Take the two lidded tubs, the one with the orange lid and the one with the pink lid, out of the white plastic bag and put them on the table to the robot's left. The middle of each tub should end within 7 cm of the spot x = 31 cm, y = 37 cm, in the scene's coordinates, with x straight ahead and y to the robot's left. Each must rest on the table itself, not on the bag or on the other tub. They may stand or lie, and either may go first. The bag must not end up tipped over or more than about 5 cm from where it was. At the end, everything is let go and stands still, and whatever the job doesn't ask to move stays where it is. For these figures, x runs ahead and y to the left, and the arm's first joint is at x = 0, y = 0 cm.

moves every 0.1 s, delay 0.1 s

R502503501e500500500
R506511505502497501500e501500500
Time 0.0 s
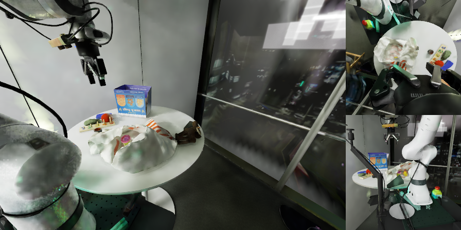C526 R419536390507600498419507559087e410469272

R514524509503493502500e503499500
R522539513505489503500e504499500
R530552513507486503500e506499500
R535562511509483503500e507499499
R538569506510481502500e508499498
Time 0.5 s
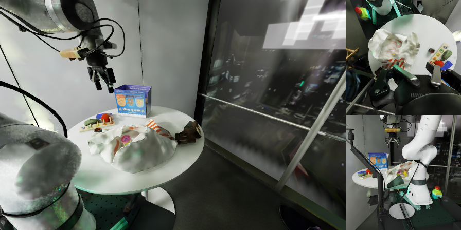C526 R426547394505600504414502551087e412469273

R537572500511479501500e508500497
R535571493511479500500e509500496
R531568487511479499500e509500495
R526562482511480498500e508501494
R521554479510482497500e508501493
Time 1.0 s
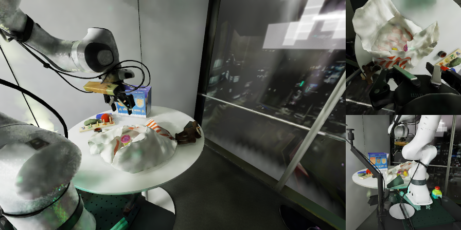C526 R441573395503599516404498528087e415468275

R515545479509485497500e507501492
R510534481508487497500e506502492
R505521487506491498500e504502493
R501510493504494499500e503502493
R498502498503496500500
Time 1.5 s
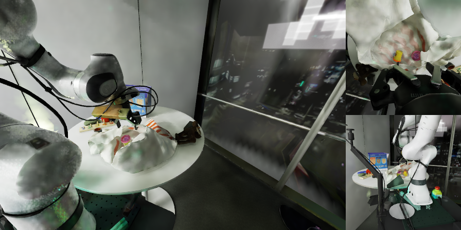C526 R447589387504597525401501513087e417468275

R498498500503497500500
R498498501503498501500
R498498500503498501500
R498498499502498501500
R498499499
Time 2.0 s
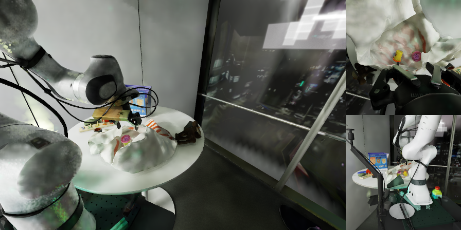C526 R447589388504597526401501511087e417468275

R498498499
R499498499
hold
hold
hold
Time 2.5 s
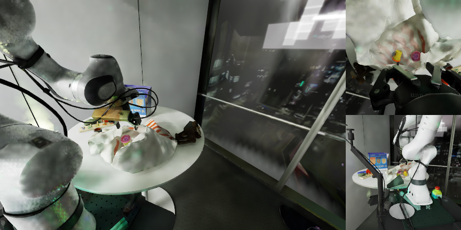C526 R447589387503596527401500510087e417468273

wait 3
R493510502496500500500
R485519504491500500500
R479532507487500500500
R475540511485501500500
R481533513487501501500
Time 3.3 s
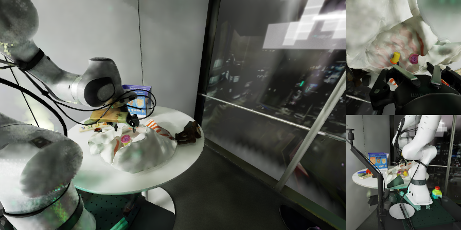C526 R443593387503597522400501508087e418467278

R489533516491502500500
R497531517495502500500
R500531516497502499500
R502525512497502499500
R502522511498503499500
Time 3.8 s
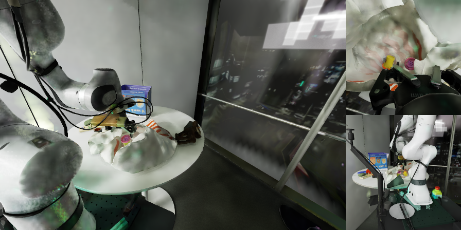C526 R439604389501599515400500507087e421464294

R502519512498503499500
R502516511
R501515511
R501514510
R501514510
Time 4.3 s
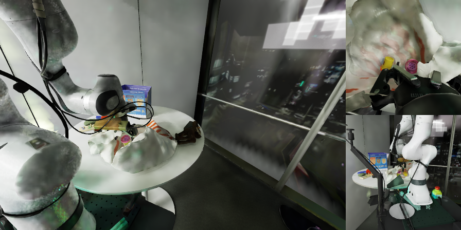C526 R439609391502599513400501508087e424464303

R501514509
R500512509
R500509508
R500507507
R500505507
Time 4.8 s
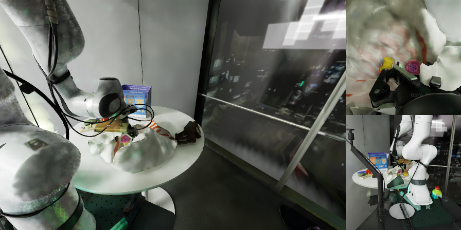C526 R440612392502599513400501508087e425464307

R500504506
R500504506500502500460
R499504505500502500460
R500503504500501500460
R500502502500501500460
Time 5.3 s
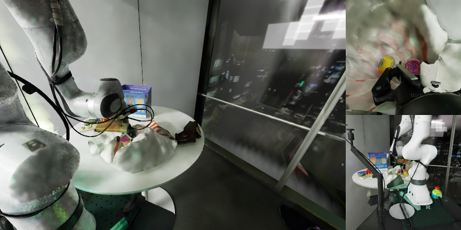C526 R440613393502599513400501509069e426464309

R500501501500500500460
R500500500500500500460
R500500499500500500460
R500500499500500500460
R500499499498500500460
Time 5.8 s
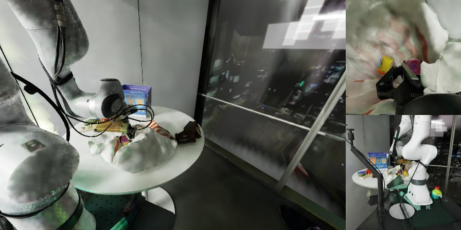C526 R440613394502599513400501510051e426465311

R500499499497500500490
R500499499495500500490
R500498500493500501490
R500498500492500501490
R500497500491500501490
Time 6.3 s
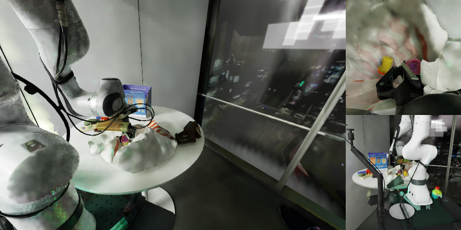C526 R440613394502600509400501510051e426465311

R500496500491500501490
R500495500491500501490
R500490498493500500490
R500485497495500500490
R499474495
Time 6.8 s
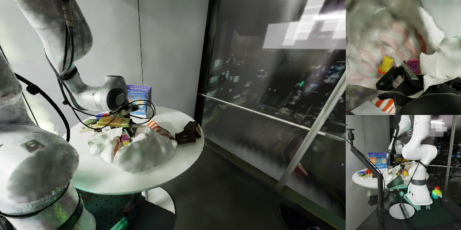C526 R440612394501600501400501510050e426465312

R499464492
R498452489
R497443487
R495454488
R493468490501498502490
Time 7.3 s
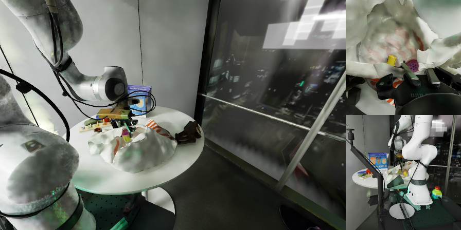C526 R441602393503600498401503512050e423464304

R492482492501497502490
R492492492500497503490
R492497492500497503490
R492497492500497503490
R494496493500498502490
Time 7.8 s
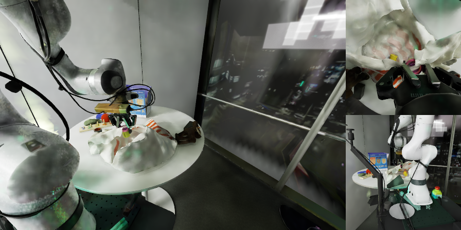C526 R441596392503600499401503511050e421464297

R497495495
R499496497
R500497499
hold
hold
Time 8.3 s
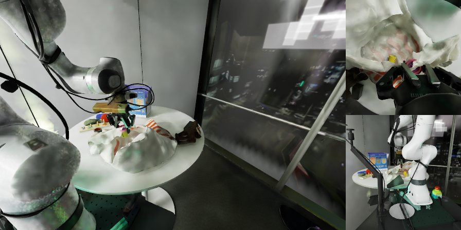C526 R439595390502600499400502510050e420464294

R500502501
R500502501
R500502501
R500502502
R500502502
R500502502
R500501502
R500501502
R500501502
R500500502
R500500503
R500499503
R501499503
R501499502
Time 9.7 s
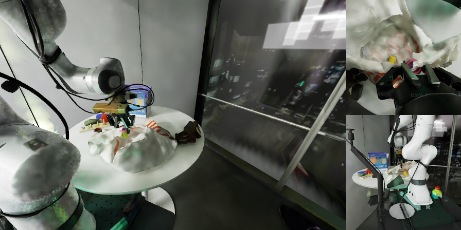C526 R439595390501600499400501510050e420464294

hold
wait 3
R498486498500499500490
R495472496499498500490
R482455496498497500490
R469441497497495501490
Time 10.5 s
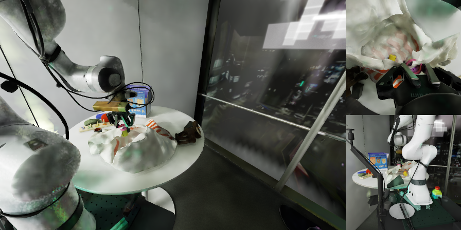C526 R439593391501600498400502509050e420464293

R458447500497495501490
R453459503498495500490
R451473504497496500490
R464486501497498500490
R465493504496499500490
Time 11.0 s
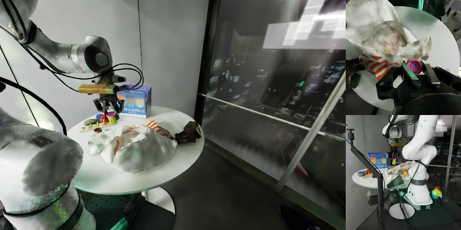C526 R425577394501600497400501502050e417465286

R463497507496499500490
R456499511496499501490
R464500508496499501490
R462500509495499501490
R460500510495499500490
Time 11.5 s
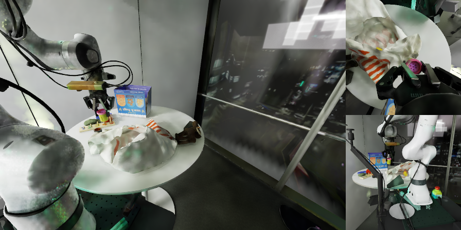C526 R412576398501600495400501499050e417465290

R455499513495499500490
R464499509496499500490
R463500510496499500490
R463501510495499500490
R458501512495498499490
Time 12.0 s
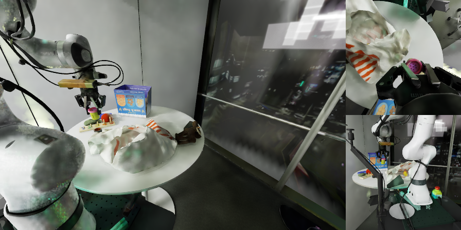C526 R398576402500600493400500496050e418464298

R467501509496499499490
R467505510496498498490
R466509511496498498490
R461512513495498498490
R470510510496498498490
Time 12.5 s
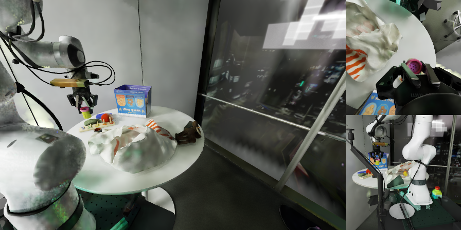C526 R384577407499600490400499494050e418465308

R471517510496499498490
R473523510497499498490
R470529511497499498490
R476523510
R479529509
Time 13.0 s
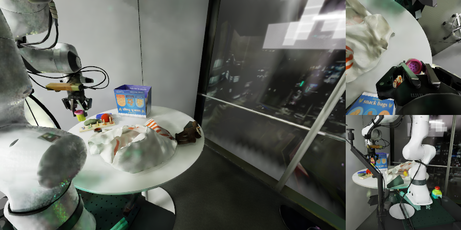C526 R373585410500599487400499491050e419467321

R482534509
R483541508
R486532506
R490534504
R494533504
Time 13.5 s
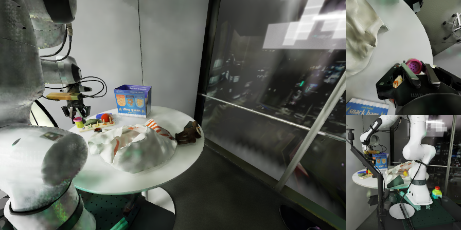C526 R367597412500599485400498491050e419472333

R496533504
R498526503
R499523502
R500519502
R500516502
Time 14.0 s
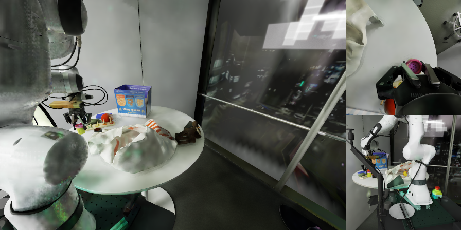C526 R366608413499599485400498491050e419476340

R500514502
R501512501
R501509501
R501508501
R501508501
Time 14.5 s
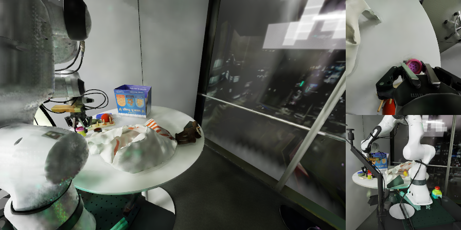C526 R366613413499599484400498491050e419478344

R501509501
R501507501
R501505501
R501503501
R502503501
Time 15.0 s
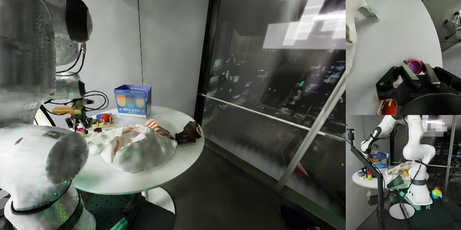C526 R366615413499599485400498491050e419479345

R502503501
R502503501501500498523
R501503500501500498523
R502503500501500498523
R501502500501500499517
R500501499500500499507
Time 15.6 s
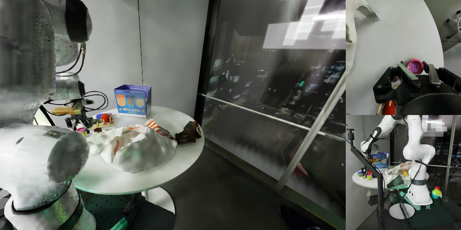C526 R366616413501599486400500491070e419479345

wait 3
R501498500
R501498500
R501498500
R501498499
R501499499
R501499499
R501499499
R501499499
hold
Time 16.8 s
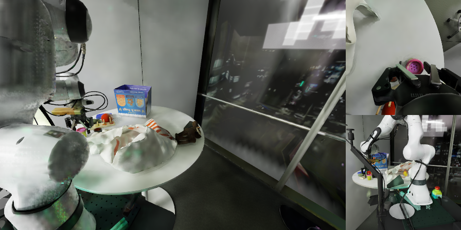C526 R366616413502599486400500491074e418479345

hold
R500487500502501500500
R500475500503503500500
R501454499505506500500
R501437496505508499500
R508427491506510499500
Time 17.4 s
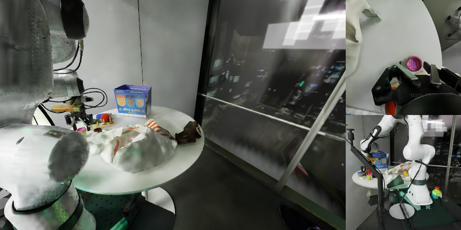C526 R366610415502599488400501494074e418477341

R515423487507510499500
R531431481507510499500
R546442476507511499500
R554462474507510499500
R557478474506508500500
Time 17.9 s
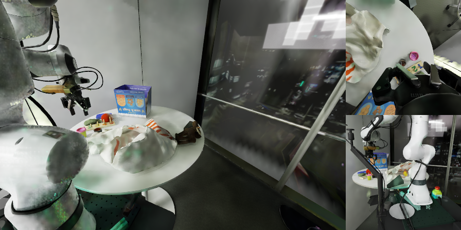C526 R372583414503600497400504508074e418467320

R556489474505506500500
R540497480504503501500
R538501483505503501508
R538503485506503502508
R544504484506503502507
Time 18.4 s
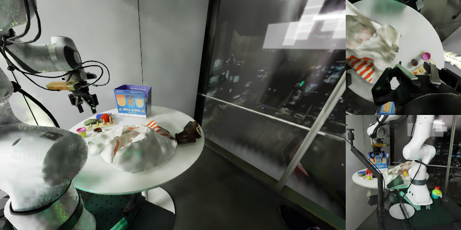C526 R389578407506600501402505517078e418464302

R535504488505502502500
R537503487506502501500
R539503487506503501500
R544503485507503501500
R535503488506502501500
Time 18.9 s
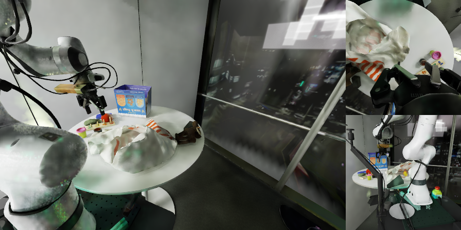C526 R403578403506600505403505524082e418464293

R537503488506502501500
R539503487506503501500
R545503486507504501500
R535503489506502501500
R536503488506502500500
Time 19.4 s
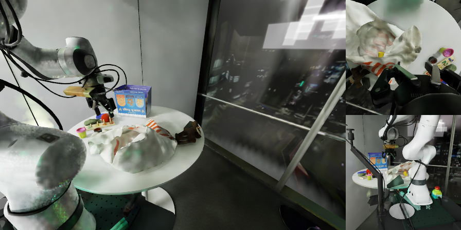C526 R417578399507599509405504531082e418465284

R538503487507502500500
R545503486507503500500
R536503489506502500500
R538502488506502499500
R541502488507502499500
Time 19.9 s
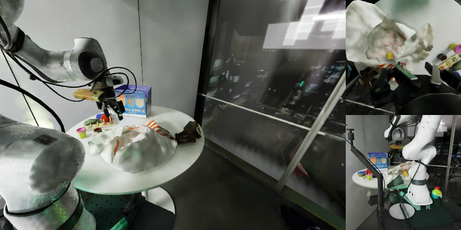C526 R430578394508599513407502537082e417467277

R547502486507503498500
R538503488506502498500
R540506488506502497500
R542508489506502497500
R549511488506503497500
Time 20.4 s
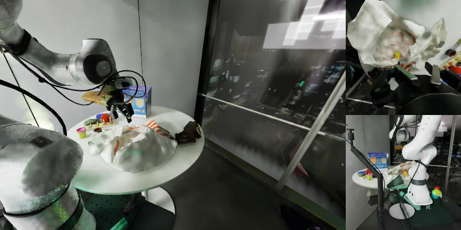C526 R442579391509598518410500543082e416468273

R548520491505502497500
R542526494504500497500
R533530497503499498500
R526530500
R520528502
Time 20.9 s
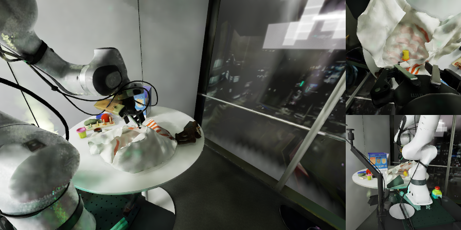C526 R456585388511597522412499548082e416468275

R516524504501498498500
R512521504501498498500
R511518503500497498500
R510516502500497498500
R510515502501498498500
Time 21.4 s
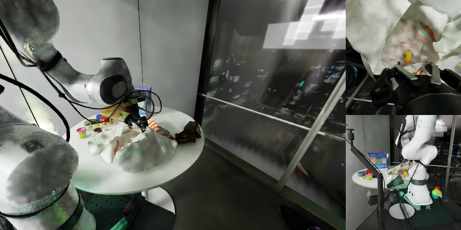C526 R459592389511597522412499548082e419465284

R510514503501498498500
R509514503501498498500
R508511502501498498500
R507508501501498498500
R507505501501498498500
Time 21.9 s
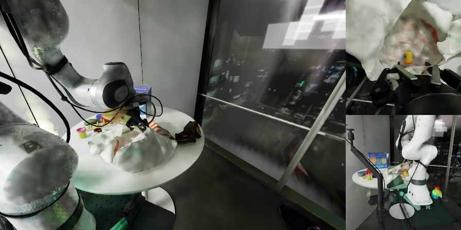C526 R459595389511597522412499548082e420465288

R507504501501498498500
R507503501501498498500
R507503501501498498500
R506504500
R503503499
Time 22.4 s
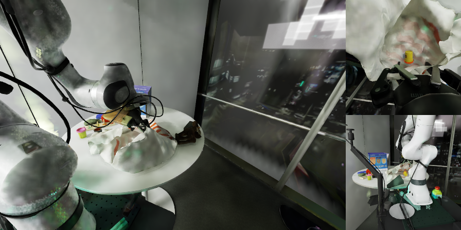C526 R461596390511597523412499547082e420464289

R501502499
hold
hold
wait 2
R501512502495498502500
R503524504490497505500
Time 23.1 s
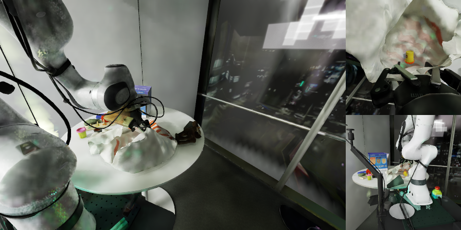C526 R461597390512597523411500546082e421464292

R504538507486496507500
R507547512484496508500
R507537513488498507500
R508536514491499505500
R508534513495500503500
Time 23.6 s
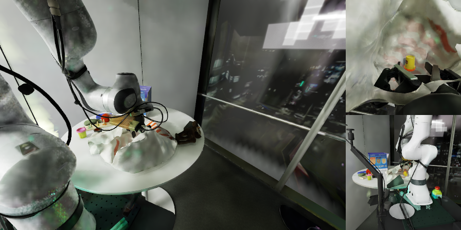C526 R461609391505599510409500541082e429464307

R507528511497500501500
R507523510
R506515507
R505508507499503501500
R504503506499503500500
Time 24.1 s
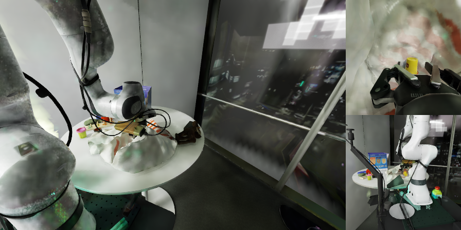C526 R462617393504600508408500539082e434466317

R504501505500503500500
R504500504500503500460
R503501503500503500460
R502501503499503500460
R501502502499502500460
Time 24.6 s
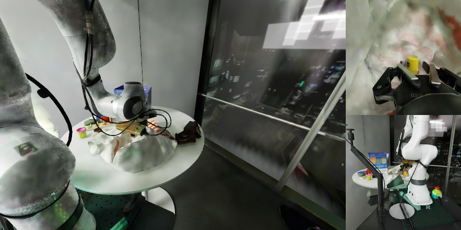C526 R463617394504600508408500540064e435467318

R499501502499501500460
R498501501499501500460
R497500500499500500460
R497500499499500501460
R497493496499500501460
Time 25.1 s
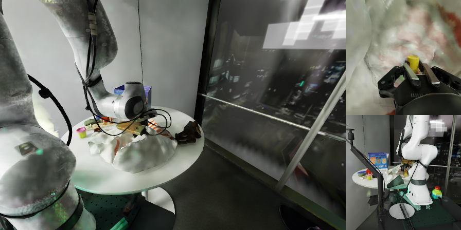C526 R464617395504600508409501542041e435467319

R497486494
R496473491
R495459489
R494447487
R493439485502498500490
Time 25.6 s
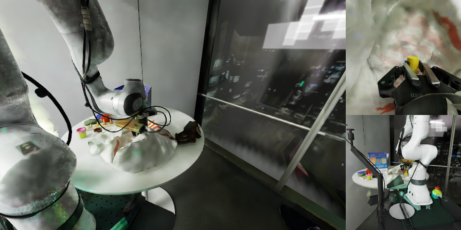C526 R463613393504600505410501543041e433466314

R494452486503497500490
R495468487503497500490
R496485488502497500490
R496495489
R497498491
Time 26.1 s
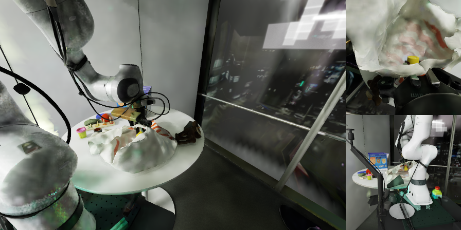C526 R462600392505600506410502543041e426464301

R498497493
R498496495
R500495497
R500496498
R501498499
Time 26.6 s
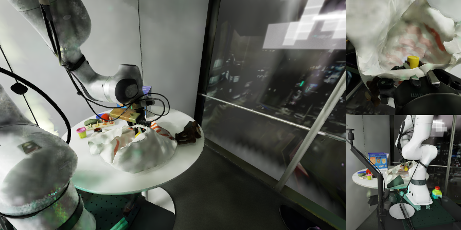C526 R461599390504600507409501541041e425464299

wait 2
R501501501
R501501501
R501501501
R501501501
R501501501
R501501501
R501501501
R500501501
R500501502
R500501502
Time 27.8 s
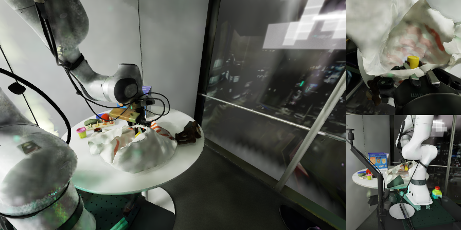C526 R462599389504600508409500541041e425464298

R500501502
R500500502
R500500502
hold
hold
hold
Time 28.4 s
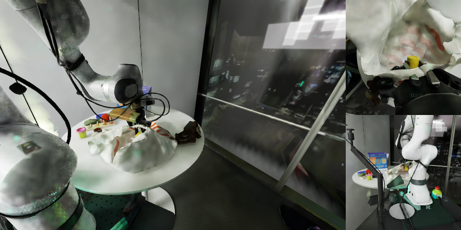C526 R461599390504600507409500541041e424464297

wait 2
R496487492500498500490
R492475485500495500490
R480457476501491500490
R469443469502488500490
R458445472503488500490
R451454475504488500490
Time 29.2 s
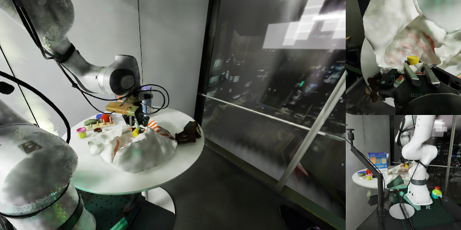C526 R458589386503600505406501534041e420465287

R449466479503489500490
R461481483503492500490
R461490490502492500490
R459496495502492500490
R452498499501491501490
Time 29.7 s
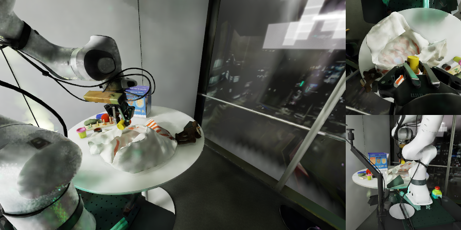C526 R443578381503600507402501522041e415470268

R460499500501493501490
R460499501501494501490
R458499503501495500490
R452499505501494500490
R460498505501496500490
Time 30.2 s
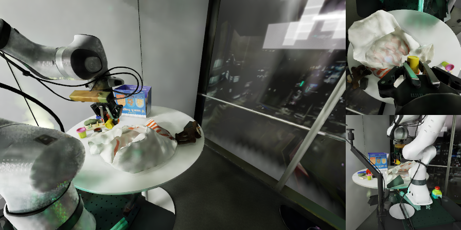C526 R428578383501600508400501510041e416471266

R459498508501496501490
R457499510500495501490
R452500511500494501490
R459501510500496501490
R458501511500496501490
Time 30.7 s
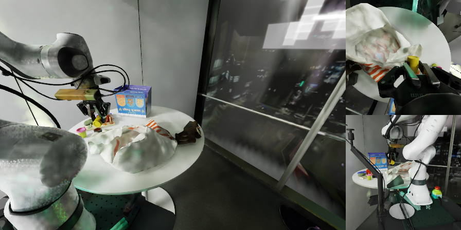C526 R413577385501600508400501500041e417470268

R456501512501495501490
R451501514501494502490
R458502512501496502490
R458505512501496502490
R457509512501496501490
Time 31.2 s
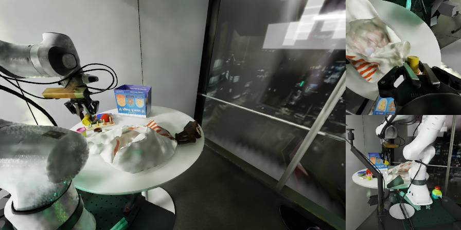C526 R399577388500600508400501490041e418468274

R452511513501495501490
R459510510501496501490
R461516510501497501490
R462522511501497501490
R461528512501496501490
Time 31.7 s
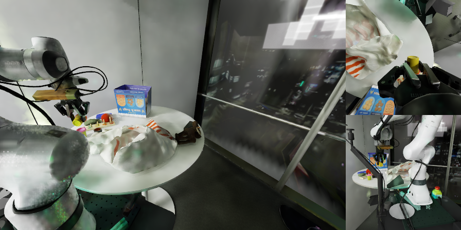C526 R385581391500600508402501482041e417466283

R468524510
R474530509
R478535509
R479542509
R483535507
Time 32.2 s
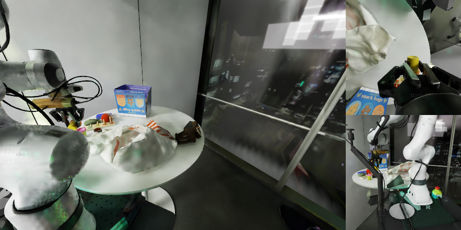C526 R375591392498600507403500477041e416464296

R488538507
R492538507
R494538507
R494531505
R495527503
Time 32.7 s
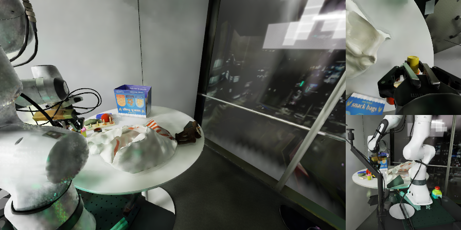C526 R372605394499600507403501477041e416465311

R496522503
R496519503
R497516503
R497514503
R498510503
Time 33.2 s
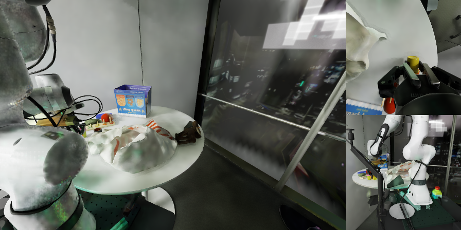C526 R371613394499600507403500477041e417467320

R499510503
R500510503
R500510503
R500510502
R499507502
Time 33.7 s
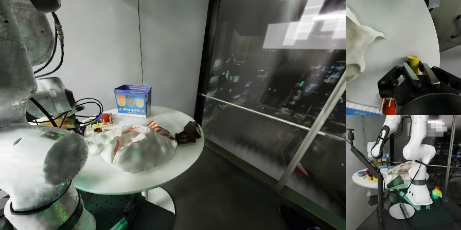C526 R371616394499600507403500477041e418469324

R499504502
R499502502
R499502501
R499502501502502500527
R499502501502502500527
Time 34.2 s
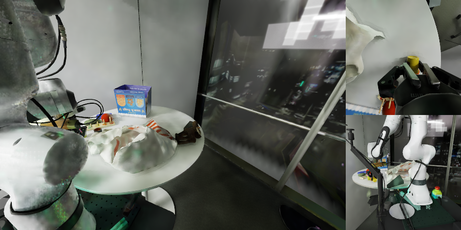C526 R371617394499600507402500478041e418469326

R499502500501501500527
R499502498501500500521
R499501498500500500511
R500501498
hold
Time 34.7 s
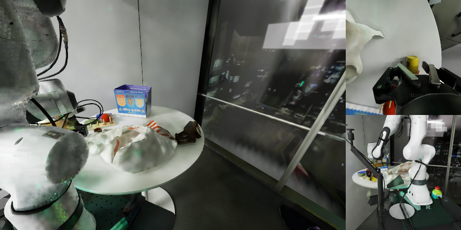C526 R370618395499600508402500479068e418469327

hold
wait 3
R501490499
R501480499
R501463499
R502447498
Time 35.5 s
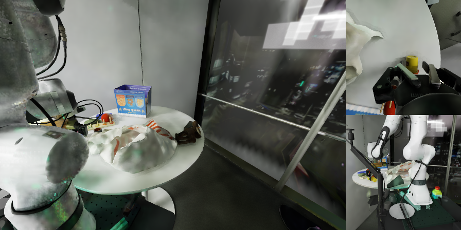C526 R370617395497600508402499481068e417469324

R505435498501498498500
R506427498501497498500
R505426497501497498500
R503427495501497498500
R502448494500497499500
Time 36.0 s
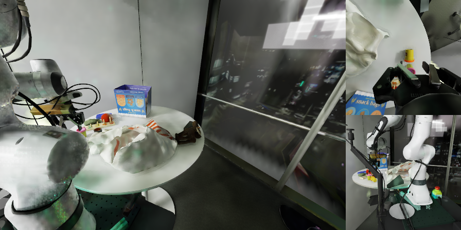C526 R370596396498600509402499482068e416465305

R502469494499497499500
R502487494498497500500
R501496494497497500500
R501499495497497501500
R500499495497497501500
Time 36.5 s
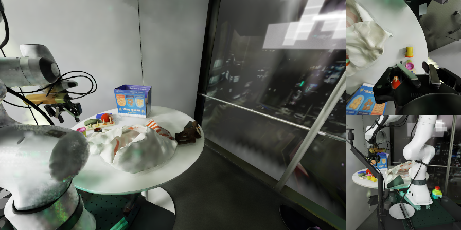C526 R370586395499599510402501481068e416464295

R500499497498498501500
R500498498
R500498499
R500497500
R500497501
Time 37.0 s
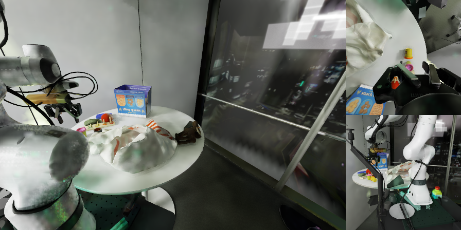C526 R370586394498600508402500479068e416464295

R500498501
hold
hold
hold
hold
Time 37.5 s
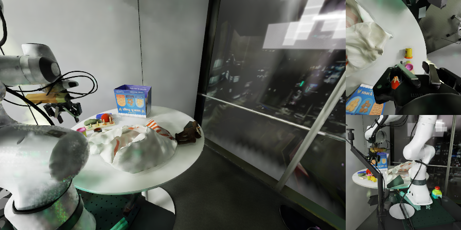C526 R370585394498600508402500479068e416464294

hold
hold
hold
hold
hold
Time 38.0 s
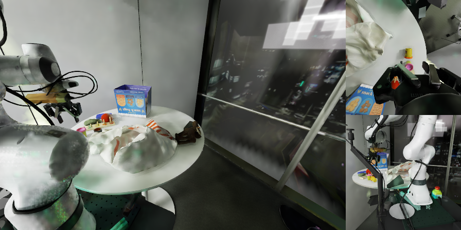C526 R370585394498600508402500479068e416464294

hold
hold
hold
hold
hold
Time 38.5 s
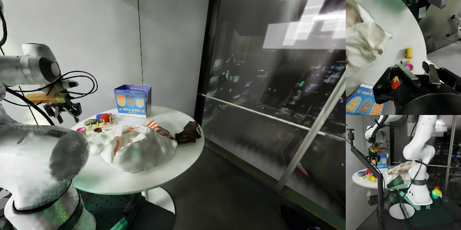C526 R370585394498600508402500479068e416464294

done
